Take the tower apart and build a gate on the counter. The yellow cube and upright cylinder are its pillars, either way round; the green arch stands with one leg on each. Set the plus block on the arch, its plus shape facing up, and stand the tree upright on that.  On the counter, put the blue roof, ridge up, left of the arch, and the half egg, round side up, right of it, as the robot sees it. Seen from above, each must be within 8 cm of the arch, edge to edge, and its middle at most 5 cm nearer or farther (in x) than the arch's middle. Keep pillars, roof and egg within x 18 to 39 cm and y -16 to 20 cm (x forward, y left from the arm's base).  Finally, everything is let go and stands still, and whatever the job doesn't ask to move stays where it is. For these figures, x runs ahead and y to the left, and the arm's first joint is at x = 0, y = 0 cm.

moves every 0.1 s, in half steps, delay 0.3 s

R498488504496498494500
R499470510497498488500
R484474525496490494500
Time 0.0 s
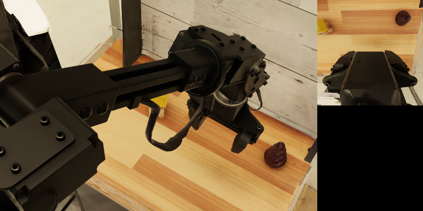C556 R519625325499600507418495556049

R473480542498484500500
R458484563496468502500
R447486579494454504500
R440490588496450502500
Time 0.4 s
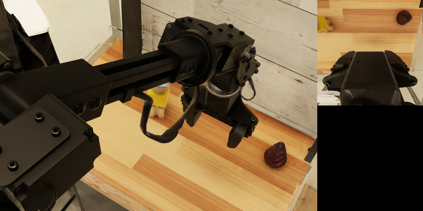C556 R516623328501600504415499552049

R440492588498452500500
R449494569498464500500
R463498552500478500500
R480502533502488498500
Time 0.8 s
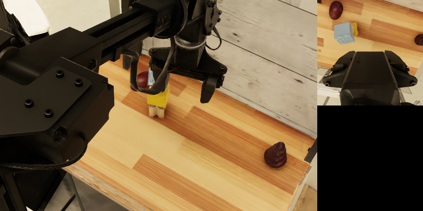C556 R505621344499600500403499525049

R491506519504494498500
R499502510
R502498506
R502498504
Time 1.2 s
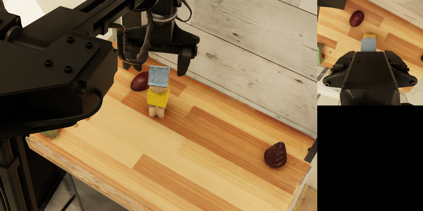C556 R500622351499600499401499515049

R504496504
R502496504
R502496504
R502496504
R502498502
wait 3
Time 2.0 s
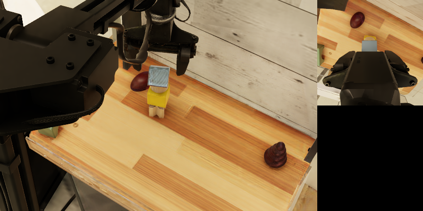C556 R500622351499600500401499515049

R498514498498500502500
R496530496
R496530496
R496522496
R496512498
R496508496
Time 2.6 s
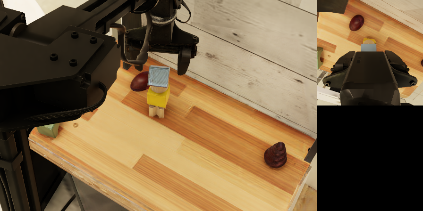C556 R500625352500600501401500514049

R496506498
R498506496
R498504498498500500460
R498500500500500500460
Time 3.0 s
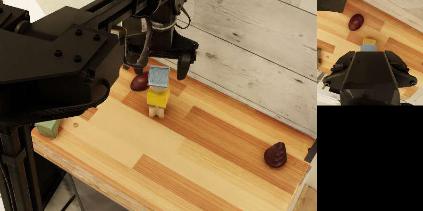C556 R500626352500600501401500514049

R498500500500500500465
R496502500498500500472
R498502500500500500472
R498502498500500502472
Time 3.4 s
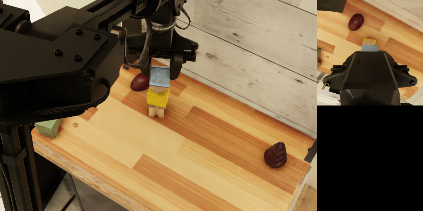C556 R500626352500600501401500514028

R498502498
hold
R498480502502500498490
R498456504504502498490
R474466498502512500490
R450480495502520500490
R424510493500532502490
R412532492498544502490
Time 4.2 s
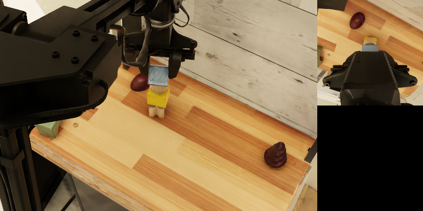C556 R499622352500600502402500518028

R424558493496540502490
R442578492494534502490
R470572494496522502490
R489564491496510502490
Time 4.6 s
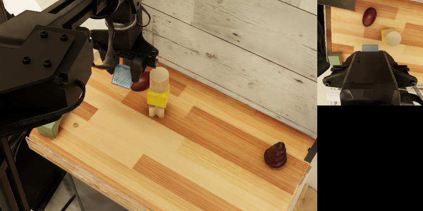C556 R484627352500600502411499546028

R498540496498506500490
R498526498
R498514498
R498506496
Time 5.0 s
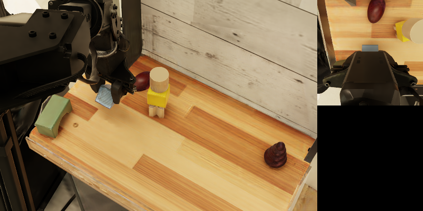C556 R480639351500600501416500555028

hold
hold
hold
R500524498
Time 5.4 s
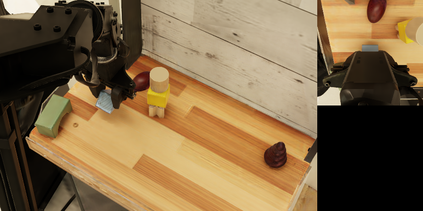C556 R480640351500600501416500555028

R500546496
R499540492
R498524496
R500508500
R500504500
R500502502502500500518
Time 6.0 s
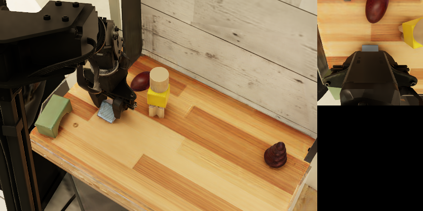C556 R480647351500600500416500555028

R500500504502500500518
R500500502500500500515
hold
hold
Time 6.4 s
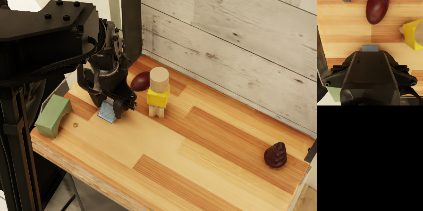C556 R480647351500600502416499555043

hold
R500476506504500500500
R501452510506500500500
R504430506506502498500
R510414505508504499500
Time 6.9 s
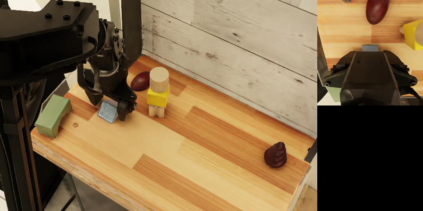C556 R480647351500600501416500555045

R520412505504496500500
R528418502498486500500
R558446504498482500500
R586472506498484500500
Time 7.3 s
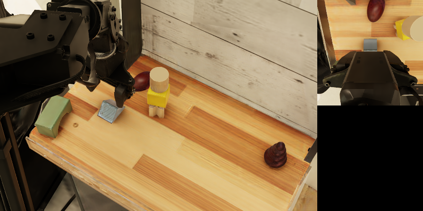C556 R480633351500600501416499554045

R590488506498492500500
R582496505500496500500
R554510501
R532512502502502498500
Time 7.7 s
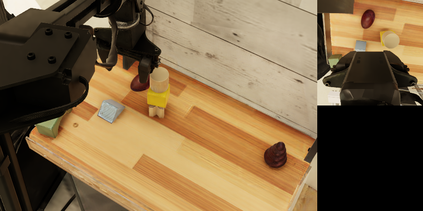C556 R493625353500600501409499541045

R514508503
R508502501
R508500499
R508500499
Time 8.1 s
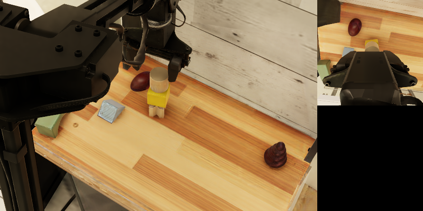C556 R499626354500600501408499540045

R506500498
R506500498
R506500500
R504500500
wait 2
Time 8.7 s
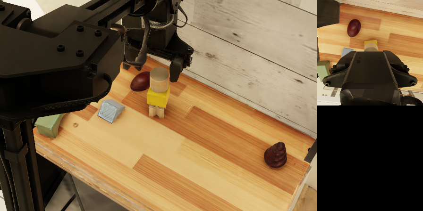C556 R499626353500600501409499541045

hold
R500520494498500502500
R497544488
R497540490
R496526494
R500512498
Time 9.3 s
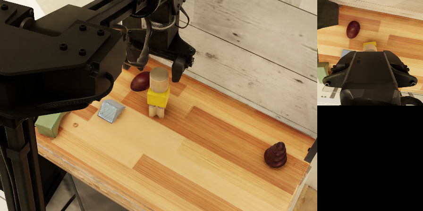C556 R500630353500600502408500540045

R498508498
R498506498
R498504498
R498500498498500500460
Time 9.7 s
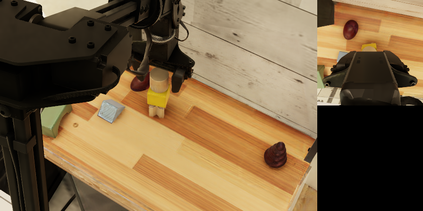C556 R500633353500600501408500540045

R498498500500500500460
R498498500500500500469
R498500498498500500472
R498500500500500500472
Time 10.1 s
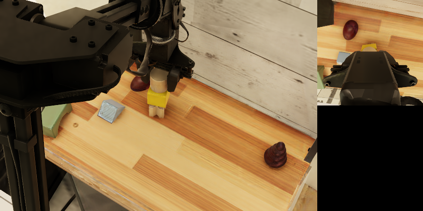C556 R500633353500600501408500540028

R498502498500500502472
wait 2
R500476500502500498490
R500450504506498498490
R483458483508496499490
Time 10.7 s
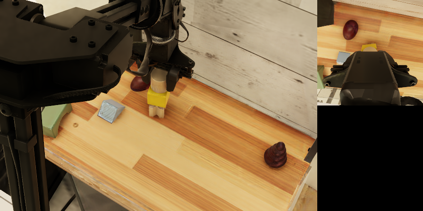C556 R500633353500600501408500540028

R468470464508492499490
R458510443500488500490
R454542437496488502490
R463558452494490502490
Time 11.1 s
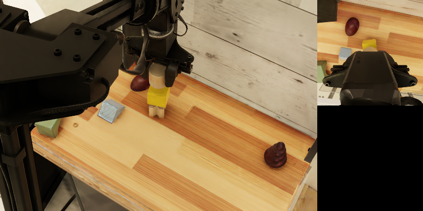C556 R498628349501600503408500538028

R478560475496492502490
R489544491498494502490
R492530497
R494514504
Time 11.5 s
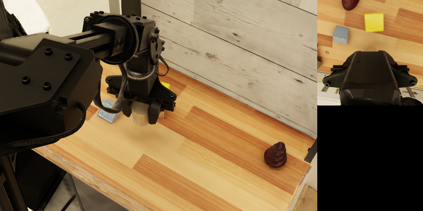C556 R493638339500600501406500533028

R494506502
R494502502
R494500502
R494500504
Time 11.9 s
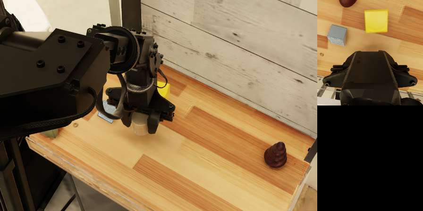C556 R493640339500600500405500533028

R494500504
R494500502
hold
hold
hold
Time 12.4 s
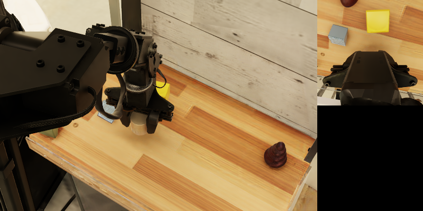C556 R492640339500600501405499532028

hold
R500520498
R498542494
R499536492
R500520496
R502506502
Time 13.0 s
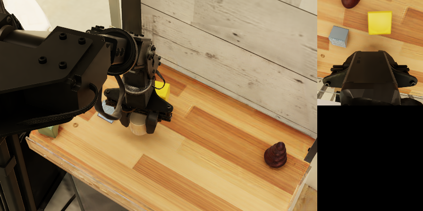C556 R492645339500600501405499532028

R502502502
R502500502502500498519
R502500502502500498519
R504500504502500498515
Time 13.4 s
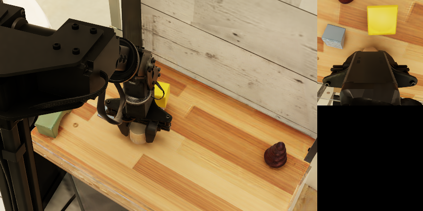C556 R492647338500600501405499532028

hold
hold
hold
R502476506504500498500
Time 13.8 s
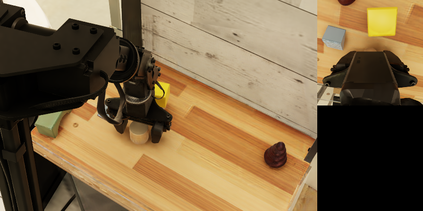C556 R492647339500600502405499532045

R501454510506500498500
R507442508
R515436511500502500500
R528446534496502500500
R539458553496502502500
R541474555
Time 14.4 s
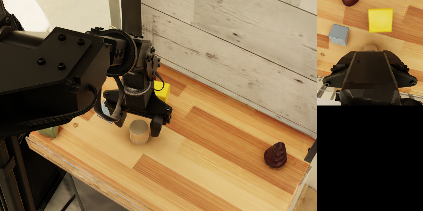C556 R492637341499600501405499531045

R537494544500502500500
R524508526502500498500
R515516511502502496500
R510510503
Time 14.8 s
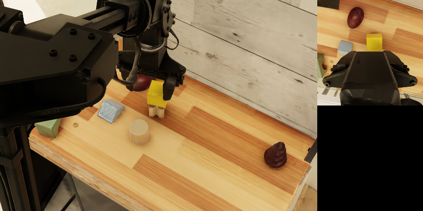C556 R498632351499600501405499531045

R508502499
R508500499
R508500499
R506500496
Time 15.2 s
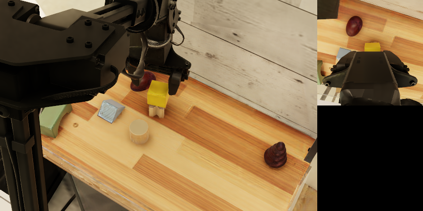C556 R498634352499600502405499531045

R508498497
R506498498
hold
hold
hold
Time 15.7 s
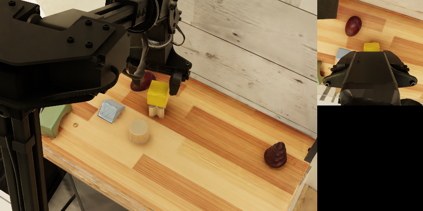C556 R499634352500600501405499531045

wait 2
R498516496498498502500
R497532490
R497530490
R497520492
R498512498
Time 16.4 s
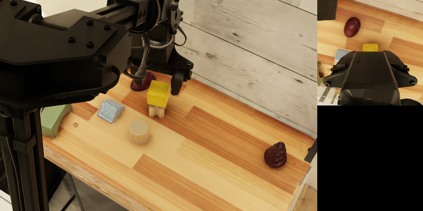C556 R500636353501600503405500531045

R498508498
R498506498
R498506498
R500504498500500502460
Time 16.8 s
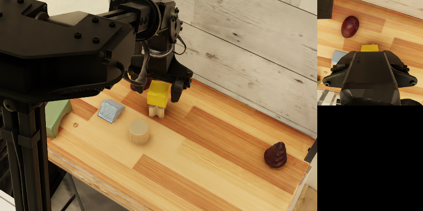C556 R499638352500600502405500531045

R498500502500500502460
R498502500500500502469
R498502500500500500471
R500502500498500500471
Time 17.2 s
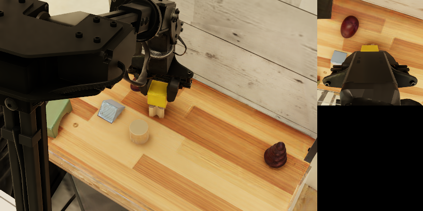C556 R500638352500600502405500531029

R500502500500500502471
R500476498502494500490
R502452496504488498490
R504458474502458498490
R507470456502428496490
R507486450500422498490
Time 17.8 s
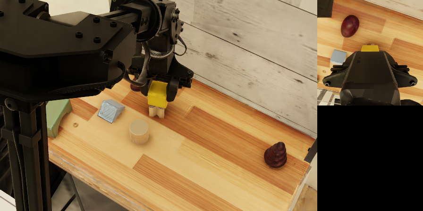C556 R500636351500600501404500527029

R509492456502418496490
R509500456502418496490
R509504454500418498490
R507524454496426500490
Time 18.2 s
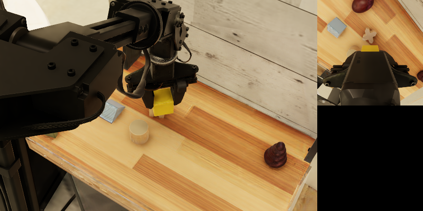C556 R501633342500600501406500466029

R505544454496436502490
R500540474498464502490
R498526494502494502490
R496514502
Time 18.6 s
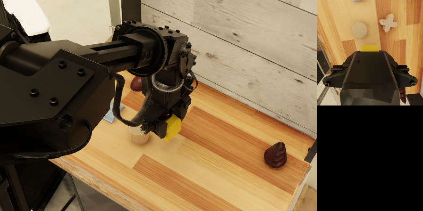C556 R503638332500600500443500418029

R496504500
hold
hold
hold
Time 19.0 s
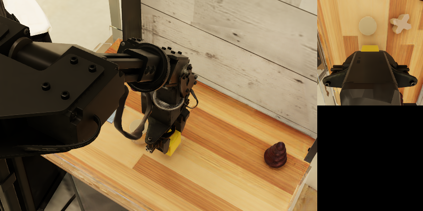C556 R503640332499600500444500417029

R498514498498500502490
R498528496
R498526496
R498514498
R500506500
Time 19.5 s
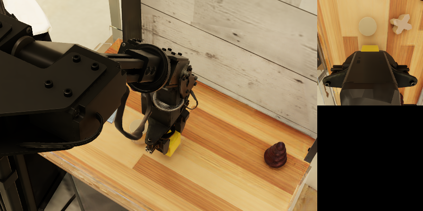C556 R503643332499600500444500417029

hold
R500500502502500500518
R500500504502500500518
R500500502500500500515
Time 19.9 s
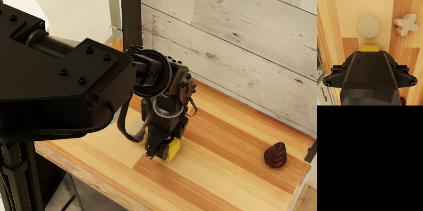C556 R503645331499600500444499417030

hold
hold
hold
R502476504504500498500
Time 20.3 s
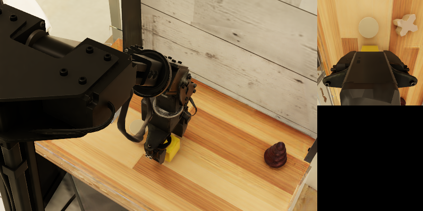C556 R503645331499600500444499417045

R501454510506502496500
R475448508504516498500
R449452507502528500500
R421470509500550502500
R401488510498570502500
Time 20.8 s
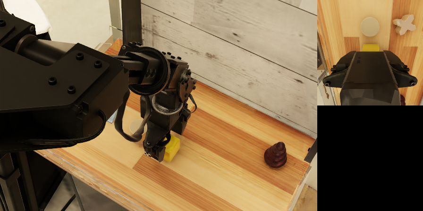C556 R502640331499600501438500421045

R397498507498572502500
R403498510500572502500
R409498512500574500500
R409500514498574500500
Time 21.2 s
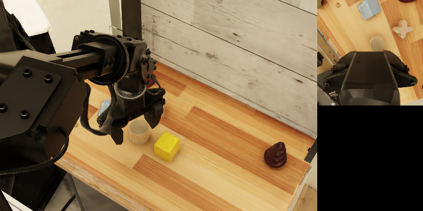C556 R485636334498600501407499464045

R401502514498572500500
R395506511498572500500
R407508510500550500500
R419512511502528500500
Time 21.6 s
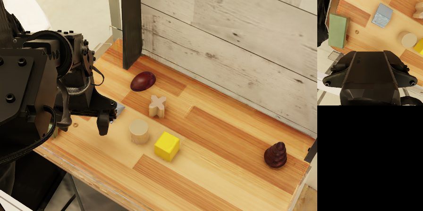C556 R468636336499600502404498528045

R449514509502512498500
R474516506502500498500
R490510503
R494502502
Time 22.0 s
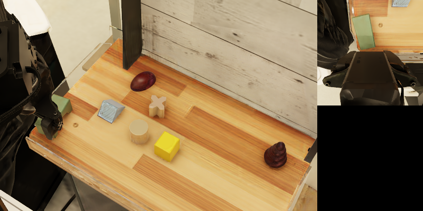C556 R453639338499600501417499555045

R496498502
R496498504
R496498504
R496498502
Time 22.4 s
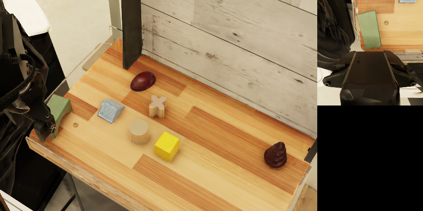C556 R452640338499600501417499556045

R498498502
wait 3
R500512502
R502524502
R502528498
R502528496
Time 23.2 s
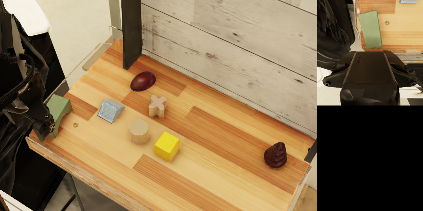C556 R452640339499600503417498555045

R502526498
R502526500
R504524498
R508522497
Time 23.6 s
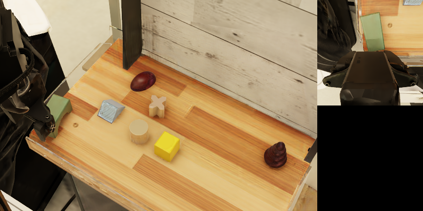C556 R452642339499600504418497556046

R515522491
R521522485
R525522482
R529522478
R534524474494502500500
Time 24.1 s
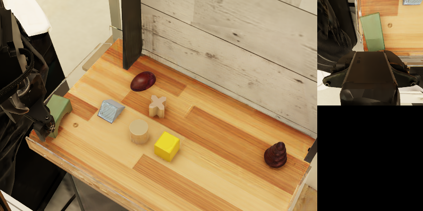C556 R452642339499600506417495555046

R538524472492504499500
R540524473490506497500
R536524472490506497500
R524522475490504497500
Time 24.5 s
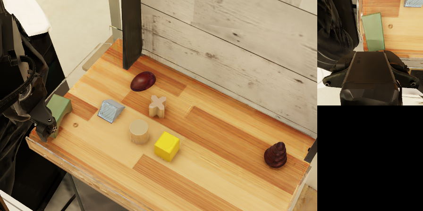C556 R453641339497600509415493552046

R508506493
R504502496
R504502496
R504502496
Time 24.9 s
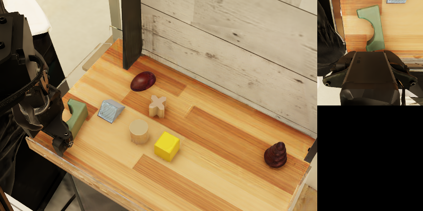C556 R458645335499600504417497555046

R504502496
R504502498
R504502498
R502502498
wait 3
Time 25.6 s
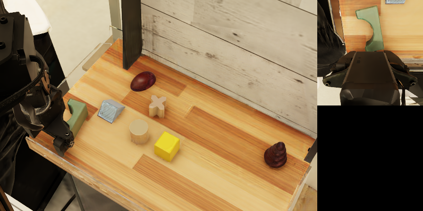C556 R458645335499600504417497556046

hold
R498478506502500500500
R495458510504500498500
R503458514502490498500
R511460521500480500500
R520482533498478502500
R525498544498478502500
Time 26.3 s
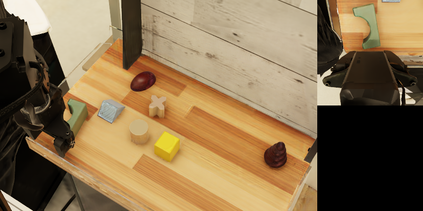C556 R459642334501600501415500553046

R518504537500488502500
R508508525502496502500
R501502512
R498500506
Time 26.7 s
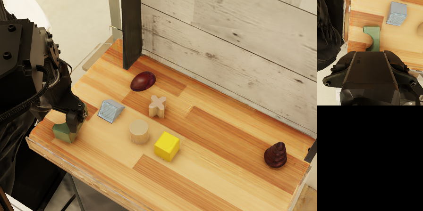C556 R463640341501600501407500537046

R498498506
R498498506
R498498506
R496498506
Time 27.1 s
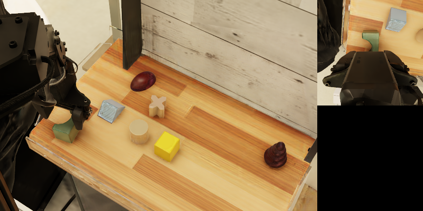C556 R464640342501600500407501536046

R498498504
hold
hold
hold
R504496504
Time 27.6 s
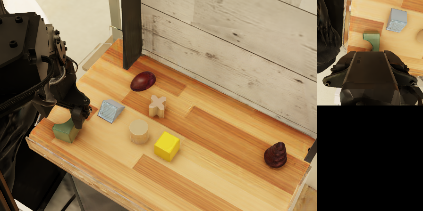C556 R464640342500600501407500537046

R508494507500496500500
R510500507
R505506508502500500500
R504506502
hold
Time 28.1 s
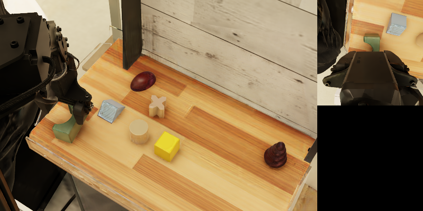C556 R464639344500600503406499535046

hold
hold
hold
R501518492496500500500
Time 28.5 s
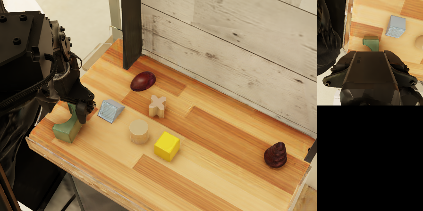C556 R465640345500600503406499535046

R501536486492500499500
R501532490
R499522492
R498512496
R500508496
R500506496500500500500
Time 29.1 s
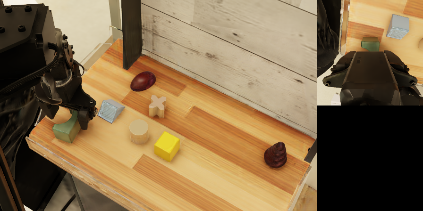C556 R465645344500600501406499535046

R498504498
R498502498500500500460
R500498500500500500460
R498500500500500500468
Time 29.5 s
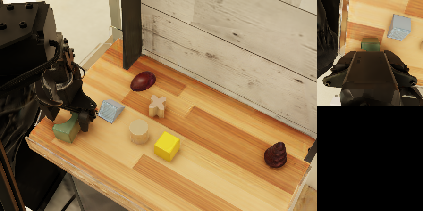C556 R465645344500600502407499535039

R498500500500500500483
R498500500500500500483
R500500500500500500483
R498478504504500500514
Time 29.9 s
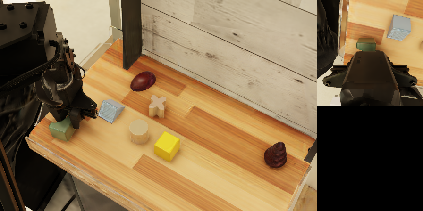C556 R465645344500600502406499535017

R499456510
R504442502498500504496
R508436495492500505488
R534450476479498509493
R555468459467496512500
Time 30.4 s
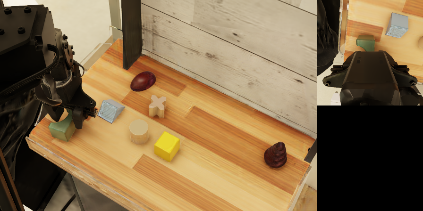C556 R465641343499600499406499535023

R582494441447496515500
R597512430433492518500
R603520424423492519500
R601516422419492519500
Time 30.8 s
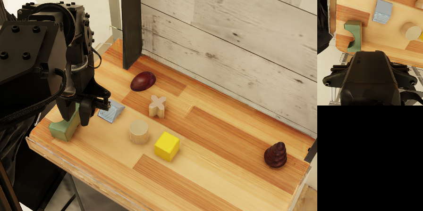C556 R474633335491596474404499529017

R601510426423492517500
R599506426425492517500
R597506430435494512500
R595506432443494508500
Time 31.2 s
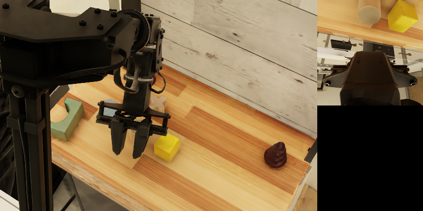C556 R493635320483565426402500521017

R578508447462496506500
R559514458476500502500
R533516478488498499500
R515516491
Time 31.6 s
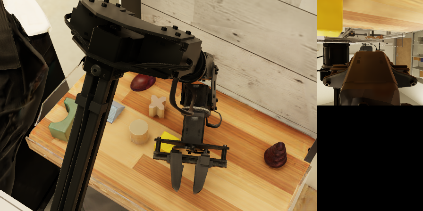C556 R511636307485531406401500516017

R508508499
R508500501
R506500500
R506498500
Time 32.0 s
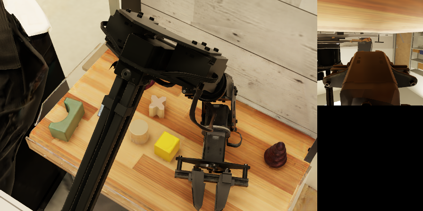C556 R515639304484525404401500516017

R506498500
hold
hold
hold
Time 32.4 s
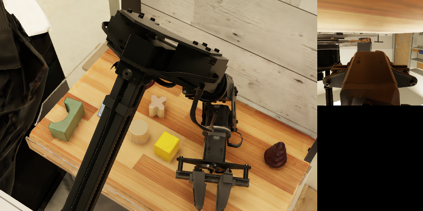C556 R516639304485525404401500516017

hold
R486488507506502498500
R473478516510500499500
R452478535530502494500
R435478550547504487500
R414482561567504484508
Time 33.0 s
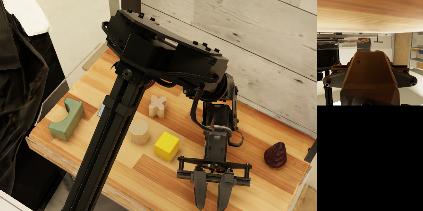C556 R514637306484531406402500517017

R399488568585506483508
R400486564589508482510
R406488558589508482506
R406488552586510479508
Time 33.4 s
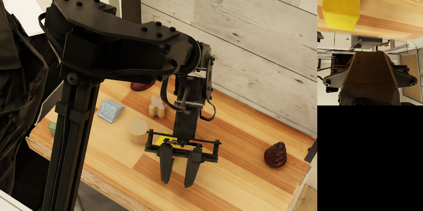C556 R498636318485574435403501524025

R404490552584510479506
R396498551580506479508
R389506549572504477506
R399512538549496481505
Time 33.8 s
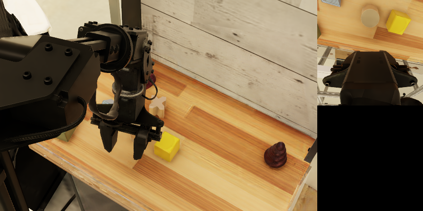C556 R483636328495599486406500533034

R410516526529490488500
R443518516514494495500
R464520506506492498500
R486512501
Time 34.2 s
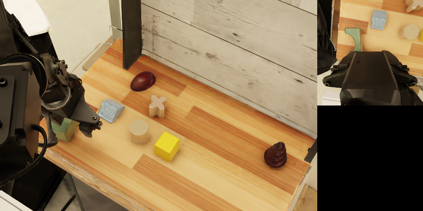C556 R464637339510595528408499539041

R492506495
R494502496
R494502496
R494502496
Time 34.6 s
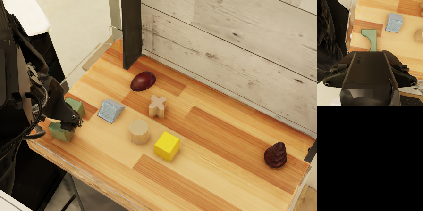C556 R462639340511595530407498538041

R494502496
R496500498
hold
hold
hold
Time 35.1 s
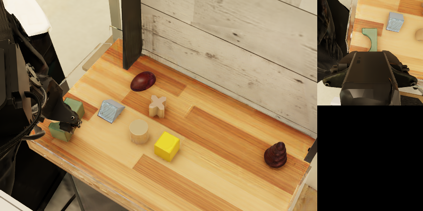C556 R462639340511595530407499537041

R500526496
R501548492496500500500
R503546490492500497500
R500532496
R498516502500498500500
R500512500
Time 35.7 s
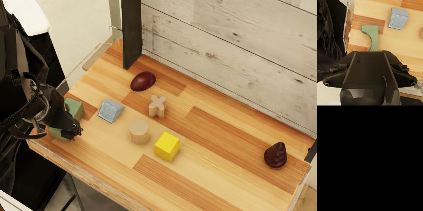C556 R462646339511595529407499538041

R502506500
R500502500
R500500502502500500460
R500498504502500500460
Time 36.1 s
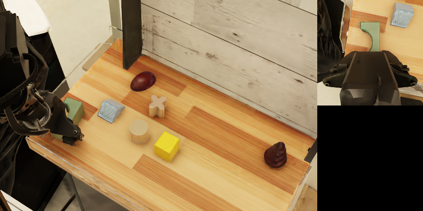C556 R461648339510595529407499537041

R500498502502500500471
R502500500500500498471
R500498502500500500471
hold
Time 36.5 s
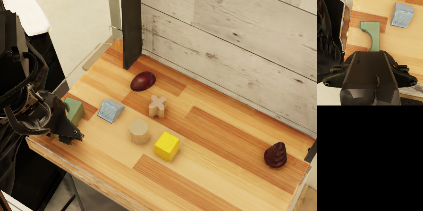C556 R461648339510595530407498537029

R502498502
R498478506504500500490
R497456510506502500490
R504440504498502504490
R512432499490500507490
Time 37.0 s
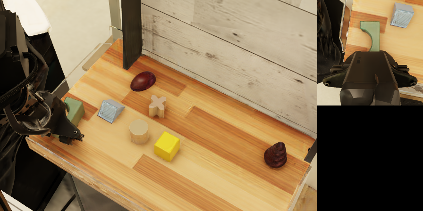C556 R461647339511595529407499538029

R539444484471502514490
R562460466451504519490
R581478455434510526490
R589492450424510531490
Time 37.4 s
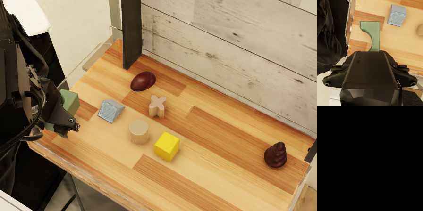C556 R463637336506599516406500533029

R591498450420510533490
R587498452420510533490
R589496452422506531490
R594496448422504531490
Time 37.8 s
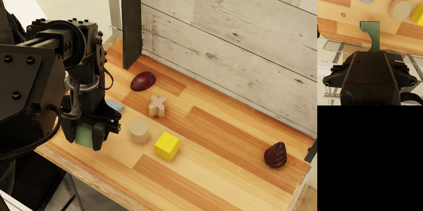C556 R478633325487592462406501535029

R596496444430506530490
R598494442436506526490
R577506457457506519490
R554522469475506512490
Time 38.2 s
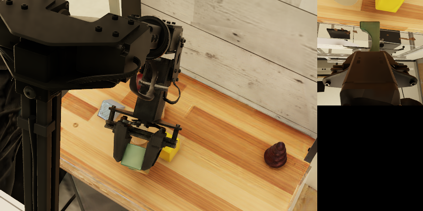C556 R495630315470553421407501536029

R529522484490502505490
R512520495
R506510498
R504504498
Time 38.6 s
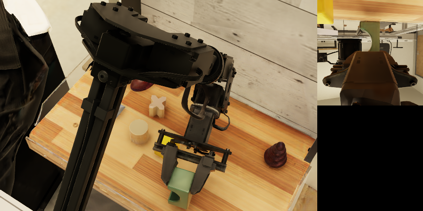C556 R507633309465531412407502537029

R504502498
R504502498
R504500500
hold
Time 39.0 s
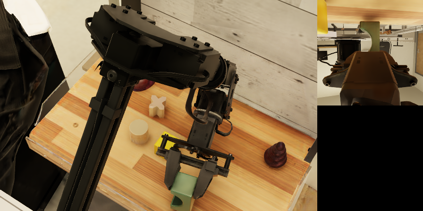C556 R507634309465531412407502537029

hold
hold
hold
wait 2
R502508500
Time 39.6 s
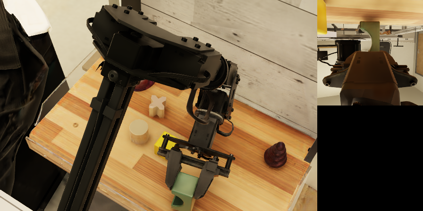C556 R507634309465531412407501537029

R502516500502500498490
R500514500
R500506500
R500506502
R500506502
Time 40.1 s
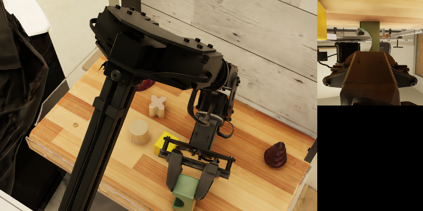C556 R507635309465532412407501537029

R500504500500502500519
R500504500502502500519
R500504500500502500515
hold
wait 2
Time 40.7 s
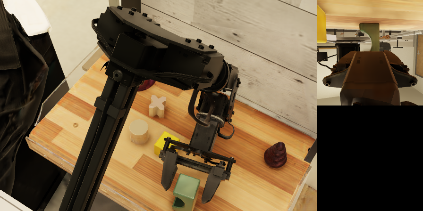C556 R507636309465532412407501537046

hold
R500480498
R500460498500500498500
R498446502517490491500
R499438508533478484500
R502452506551460481500
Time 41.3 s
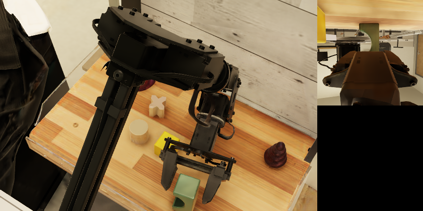C556 R508634309465532412407501538046

R500470506565446482500
R498476506567442488500
R498476506569442492500
R498480502566446500500
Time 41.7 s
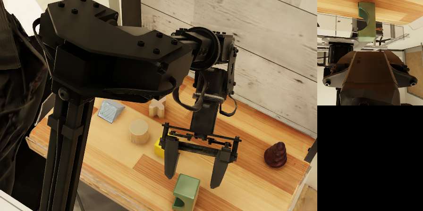C556 R509626309492568427401501512046

R498482498566448506500
R500492498563450516500
R502498494559452524500
R504510494554454530500
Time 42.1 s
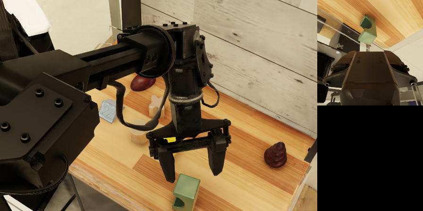C556 R509623311512592463404502473046

R503520492552456537500
R505526490547460547500
R507528492543460553500
R503530492538460561500
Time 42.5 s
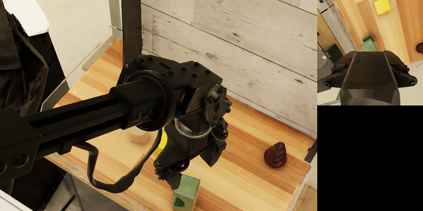C556 R508625311492599507424498435046

R503528492536460562500
R506518494529464548500
R510506499524470534500
R508500503513486515500
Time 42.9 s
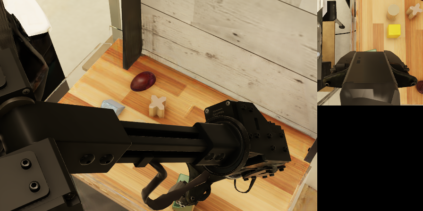C556 R508630310443579524456496411046

R504502502
hold
hold
R494522500502500502500
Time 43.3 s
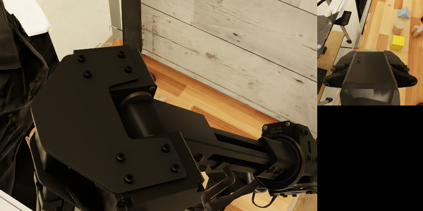C556 R509631310433571524465498406046

R492546497500502504500
R492544497
R494532500
R496522500
R498516500
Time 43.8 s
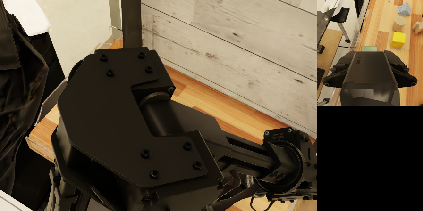C556 R509636310433570525464498407046

R496512500
R498508500
R498504500
hold
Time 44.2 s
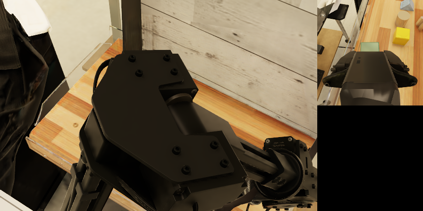C556 R509640310433570525464498407046

R500502500502500498460
R500500502502500496460
R500500500500500498468
R500500500500500500470
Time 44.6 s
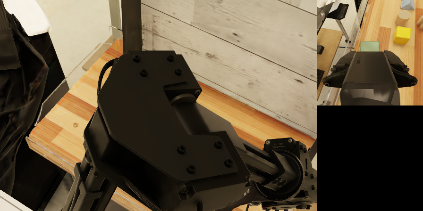C556 R509640310433570525464499407031

R500500500500500500470
R500500500500500498470
R500478504500500494490
R499456508501498492490
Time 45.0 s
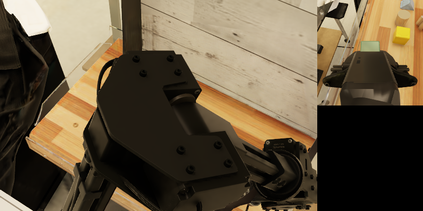C556 R509640310433570525464499407030

R495448520494500470490
R488450531485504451490
R475466542478502438490
R467482548470502434490
R461494548466500434490
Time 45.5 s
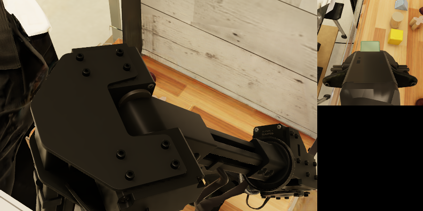C556 R509633313449582525459501409030

R461500548464498434490
R461504548460496433490
R463506550456494435490
R458510553452494435490
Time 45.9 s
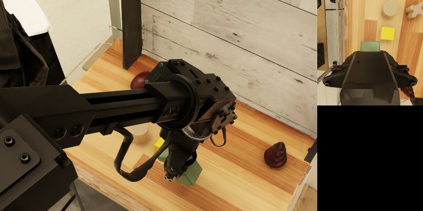C556 R505632320496600500449498414030

R458512555450496433490
R460510556465494446490
R466510554481494459490
R482510533492496475490
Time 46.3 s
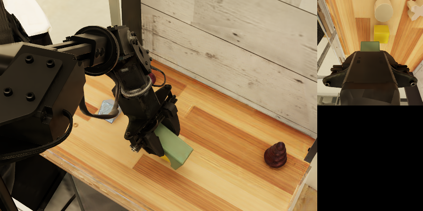C556 R500633328543584467444496417030

R491514517499496490490
R499506508
R501498508
R500496506
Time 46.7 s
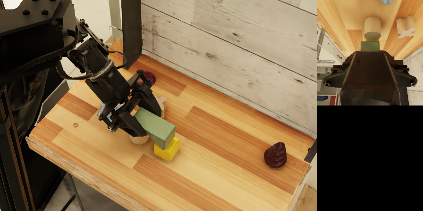C556 R496636334557572461445499417030

R500496506
R500496506
R500496506
R500498506
hold
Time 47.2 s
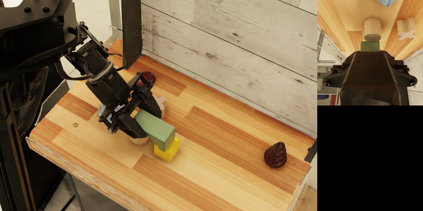C556 R496636334558572461445499416030

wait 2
R498506502500498500490
R498514504500496502490
R500512504
R500506502
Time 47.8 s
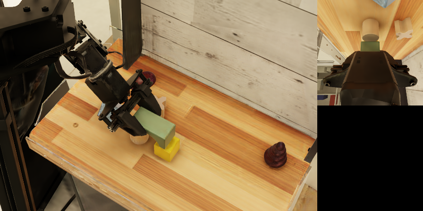C556 R496636335559572462446500416030

hold
hold
R500500500502500500518
R500500502502500500518
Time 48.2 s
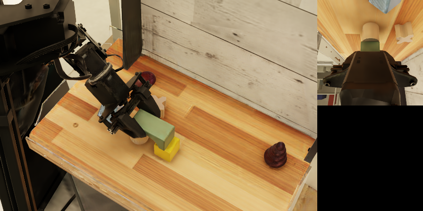C556 R496637335559572462447499415030

R500500502500500500515
hold
hold
hold
hold
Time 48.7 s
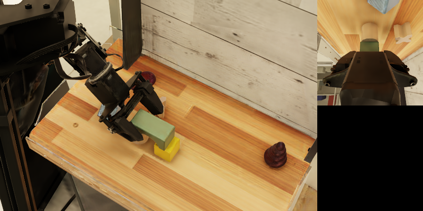C556 R496637336559572463447500415047

R500478502502500500500
R500456502504500500500
R502450504513526515500
R503448508520552529500
R515462521530570532500
R524476532536576530500
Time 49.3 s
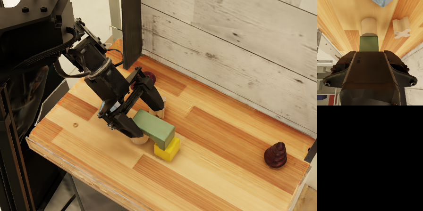C556 R494632337555575463443501418047

R526494538542576527500
R525508540545578521500
R522522531547576515500
R520530525548576509500
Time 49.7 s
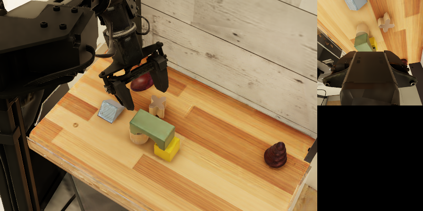C556 R496627344513594469407500462047

R515548509534564504496
R510568499524552504500
R504552494512528503500
R505532492502508502500
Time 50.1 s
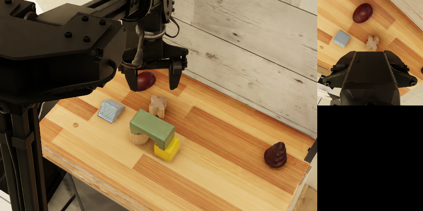C556 R498635351500600498400501510045

R504516496
R502506494
R504504494
R504502496
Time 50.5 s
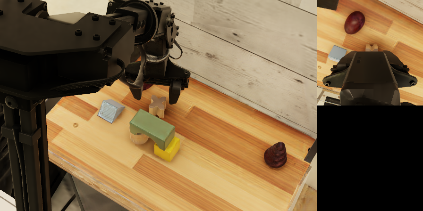C556 R498640351500600502401500516044

R504500496
R502502496
R504502496
hold
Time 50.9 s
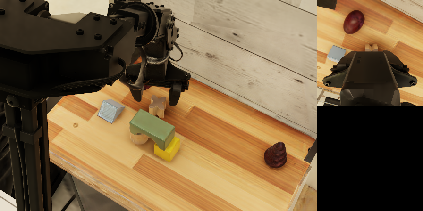C556 R498641351500600502401500517044

hold
hold
hold
R498518498
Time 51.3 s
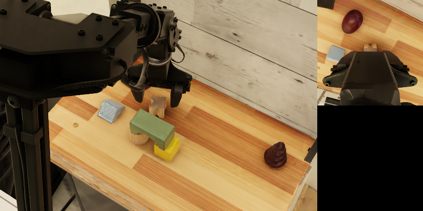C556 R499641351500600502402499518043

R498534496498500500500
R498532494
R500522498
R500512502
R500508502
R500504500
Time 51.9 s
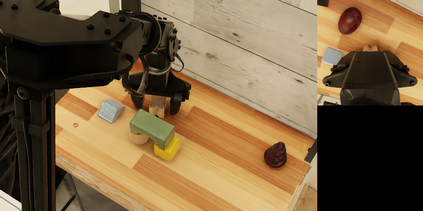C556 R499646350499600501402499518043

hold
R500500502502500500460
R502498504502500498460
R500498502500500500471
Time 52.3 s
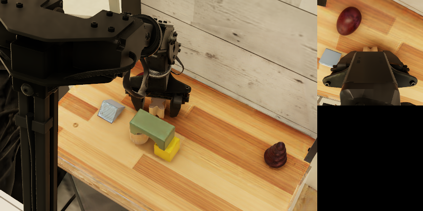C556 R499647350499600501402499518036

R502498502500500500477
R500498502500500500477
R500500500500498500477
R502474504502498498490
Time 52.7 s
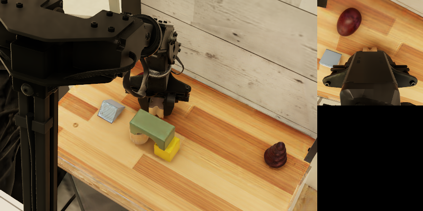C556 R499647350499600501402499518023

R503448510506502498490
R502424504508510499490
R502404500508516497490
R498412476506530498490
R493430451504542500490
R490466433500540500490
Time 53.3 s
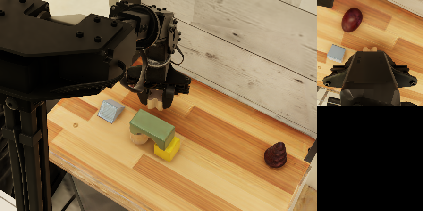C556 R498634349500600503404499528023

R491498429498534500490
R495516450498520502490
R500520474498508500490
R503512490
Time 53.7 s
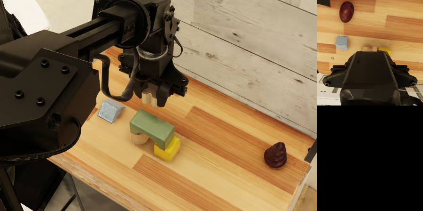C556 R496629337499600502415498552023

R500502498
hold
hold
R502508498
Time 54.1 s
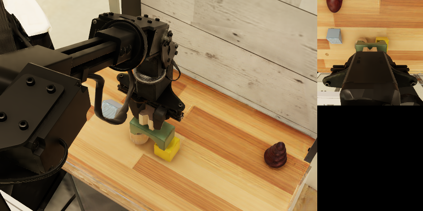C556 R496630335499600502416499554023

R502518496498500500490
R500516494
R502510496
R500506498
hold
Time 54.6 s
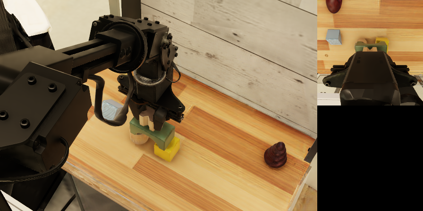C556 R496632335500600502416499554023

R500500500500500500520
R502500502502500500520
R502500500500500500516
hold
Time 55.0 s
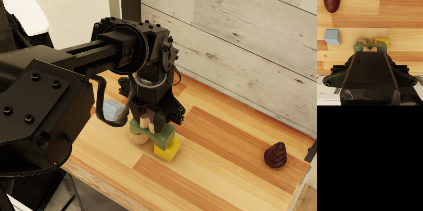C556 R497632335500600502416499554026

hold
hold
R502480504502500498500
R502458506504500496500
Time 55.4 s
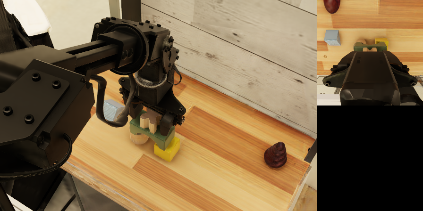C556 R497632335500600502416499555042

R497448510504498496500
R495446514504494496500
R492476532502492496500
R491502548500490496500
R485532573508486495500
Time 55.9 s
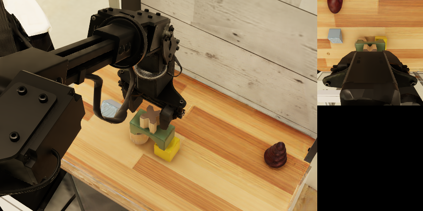C556 R497626336500600502416499555042

R484558591515482491500
R480566593517480489506
R478566589517480491506
R481552571512484493500
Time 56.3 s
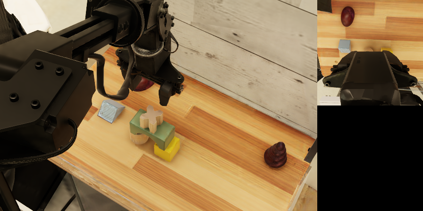C556 R496630349504599510413499549042

R485538553508490495500
R488524533506494496500
R491516519504496498500
R493506512
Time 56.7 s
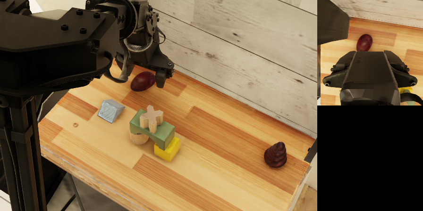C556 R494640363508598520409499541047

R495500508
R494498506
R494498506
R494498506
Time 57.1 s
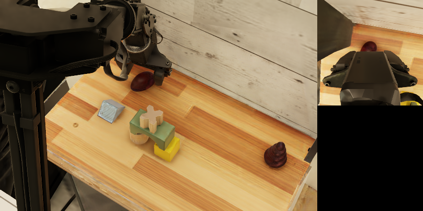C556 R494643365508597521408499540047

R494498506
R496498504
R498498504
hold
hold
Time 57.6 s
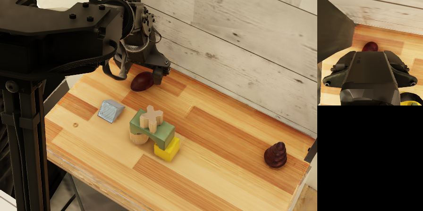C556 R493643365508597522408499540047

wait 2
R498518494498498500500
R495538488494496502500
R497536488494496502500
R497524492
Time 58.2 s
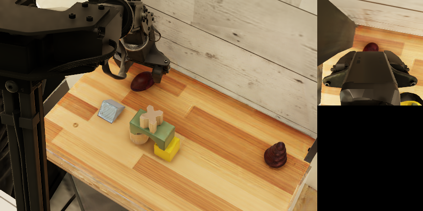C556 R493643366509597523408499539047

R498512496
R498508496500498500500
R498506496
R498504496
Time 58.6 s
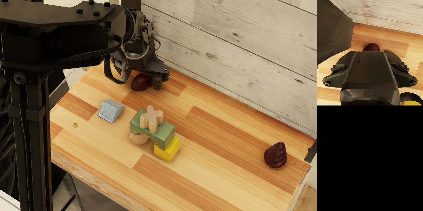C556 R493647365508597522408499539047

R500500500500498500460
R500500500500498500460
R500500498500500500466
R500500498500498500466
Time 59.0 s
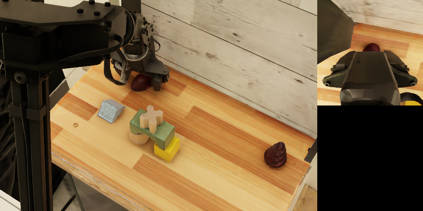C556 R493648365508597522408499539034

R500500500500498500466
hold
hold
R506480498502502500490
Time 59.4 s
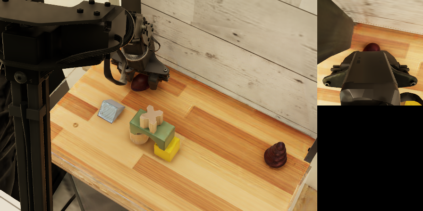C556 R493648366508597523408499538034

R514462499
R531464488502506500490
R547466481502508500490
R579476463500512502490
R599484450500516502490
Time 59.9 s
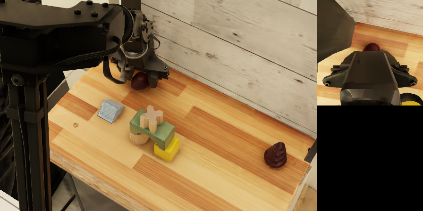C556 R495643365509597523407500537034

R604480435502520500490
R595476426504520498490
R568476408504520498490
R543478395504520498490
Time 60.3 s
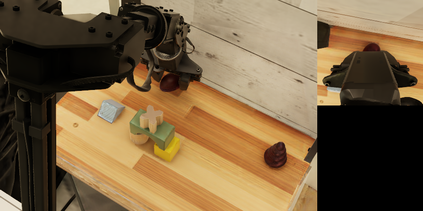C556 R510641357510597523409500541034

R517490389502518500490
R503500388500516502490
R496516406498514504490
R497524428498512504490
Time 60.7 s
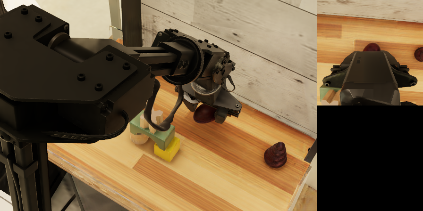C556 R518638338513597522413500550034

R501526460500508502490
R501524482
R502514494
R500506494
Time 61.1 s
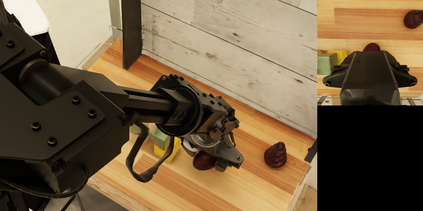C556 R517642324512597520416499554034

R500502494
R500500496
hold
R502500496
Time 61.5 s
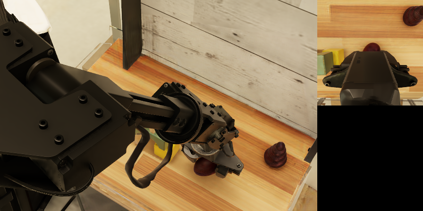C556 R517643324513597521416500554034

R500500496
hold
hold
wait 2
R498518498498500502490
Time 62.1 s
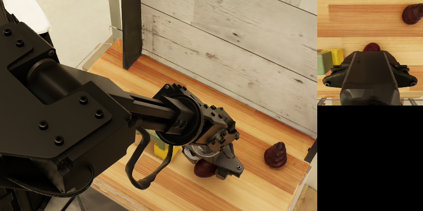C556 R517644323513597521417499555034

R496532498496500504490
R496528498
R498518498500498500490
R500508500
R500504500
R502502502500500500516
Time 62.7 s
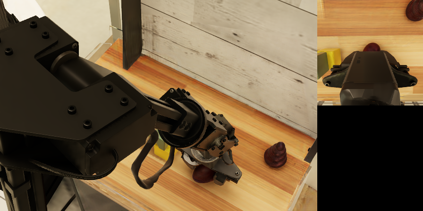C556 R517647323512597520417499555034

R502500502500500498516
R502500502500500500513
hold
hold
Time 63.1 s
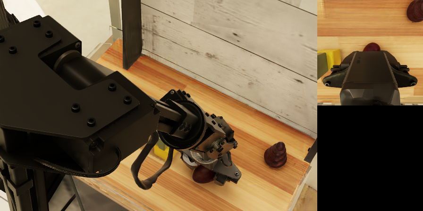C556 R517648323512597521417499555047

hold
R504480504502500496500
R507456508504500494500
R518450507500498498500
R528450506
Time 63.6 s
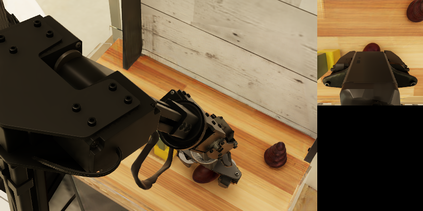C556 R517648323512597521417499555048

R560456508498500500500
R584460509496498502500
R600468510
R600478508
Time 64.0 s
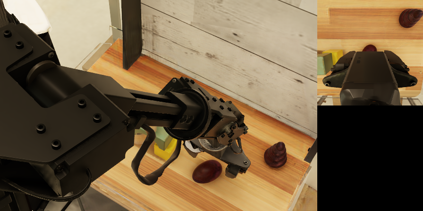C556 R522638325510597520417497556048

R574498507
R550514503500502498500
R524520502500500498500
R514518503502500496500
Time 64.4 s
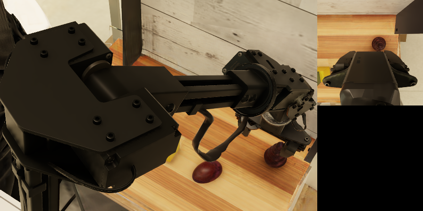C556 R541633328511597520417498556048

R506510502
R502504500
hold
hold
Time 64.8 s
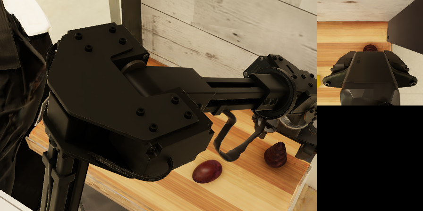C556 R543636328512597520417499555048

hold
R494526496498500502500
R489554491496500504500
R491548491
R494532496
R498516500
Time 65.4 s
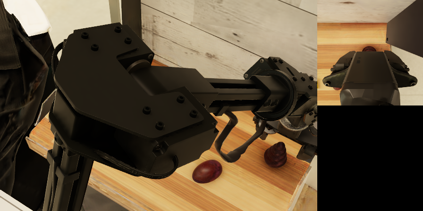C556 R544640328513597520417500556048

R498512500
R498506502
hold
R500502500502498500460
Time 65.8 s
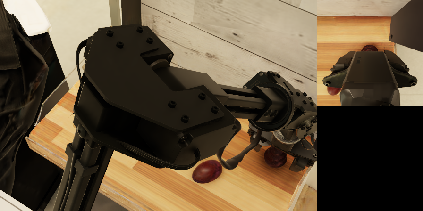C556 R543645327512597519417499556048

R502498502502498498460
R500498502500500498466
R500500498500500500473
R500500500500500500473
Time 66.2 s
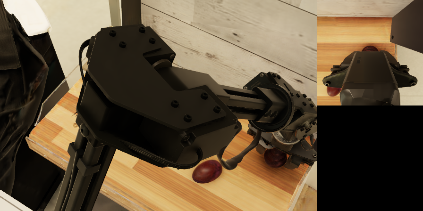C556 R543645328512597520416499555027

R500500500500500500473
hold
R504474502500498496490
R508448505503498492490
R485430509502490494490
R461420514502484494490
R425426517502474496490
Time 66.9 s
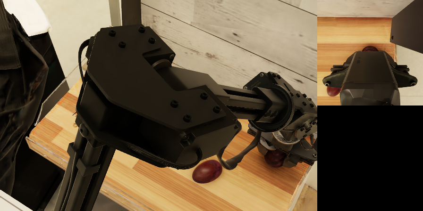C556 R543643328512597520416499554027

R394440521500464498490
R380448524500456498490
R378450524502452498490
R376456522500456500490
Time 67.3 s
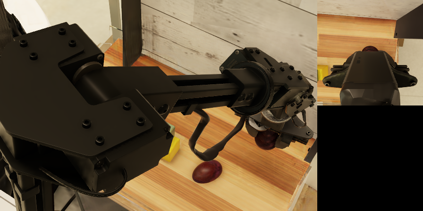C556 R528628330510597523408500540027

R378460522500458500490
R397478519498470502490
R417494515496480502490
R449512509496488502490
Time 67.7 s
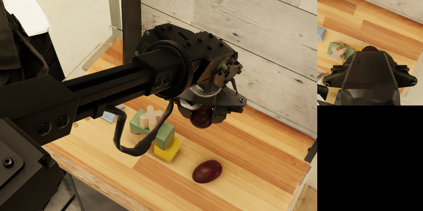C556 R506620333503597525401499513027

R476520506500492500490
R492516501
R496504502
R496500502
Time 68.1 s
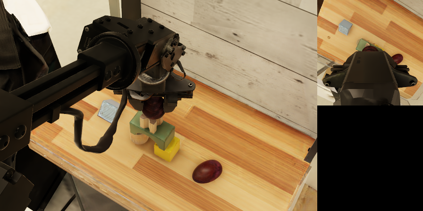C556 R497622334501597524400499507027

R496500502
R498500504
R496500504
hold
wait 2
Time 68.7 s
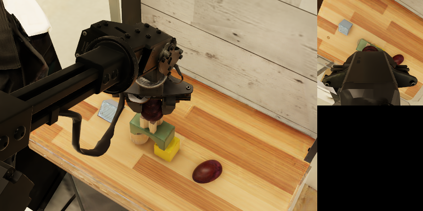C556 R497622335501597524400499507027

hold
R500508498
R500512498
R498512496
R498508498
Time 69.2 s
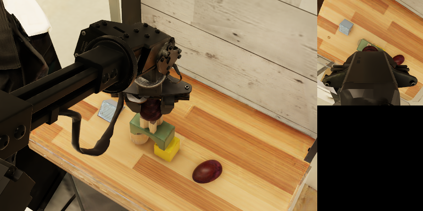C556 R497622335501597524400499506027

R500504500
hold
R500500500500500500523
R500498500500500500523
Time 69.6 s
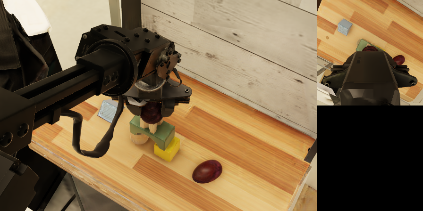C556 R497624334501597524400499507027

R500498502500500500518
hold
hold
hold
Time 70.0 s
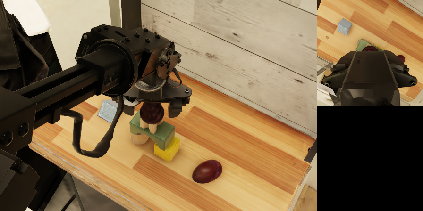C556 R497624335501597524400499507048

R500480500502500498500
R502460502
R506446500504502500500
R512432497504504498500
R525442490502502498500
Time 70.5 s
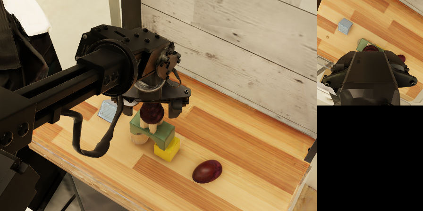C556 R496622334500597523400498506048

R535454488500500496500
R535468486
R531480486
R521488489
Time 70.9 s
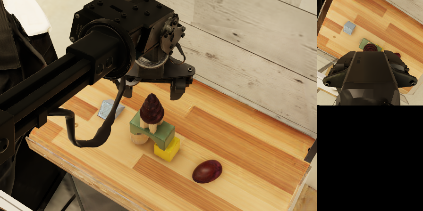C556 R498612334499597523400498506048

R512492495
R506494496
R504494496
R504494496
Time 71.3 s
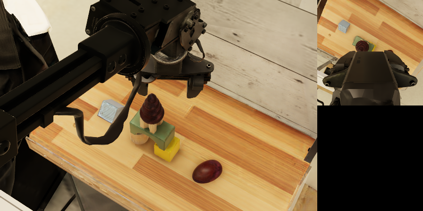C556 R502610333500597523400499506048

R504494496
R504498498
hold
hold
hold
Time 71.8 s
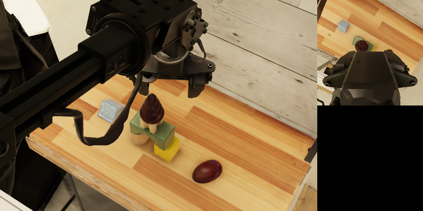C556 R502609332500597523400499506048

hold
hold
hold
hold
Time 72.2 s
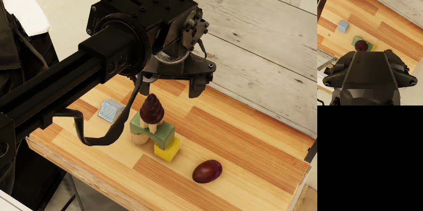C556 R502609332501597524400499507048

hold
hold
hold
hold
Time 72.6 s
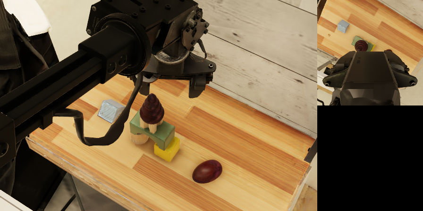C556 R502609332501597524400499507048

hold
hold
hold
hold
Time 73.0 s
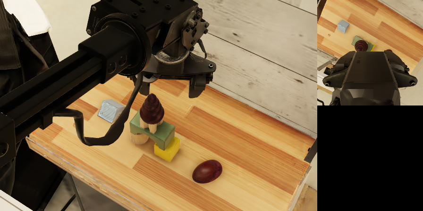C556 R502609332501597524400499507048

done
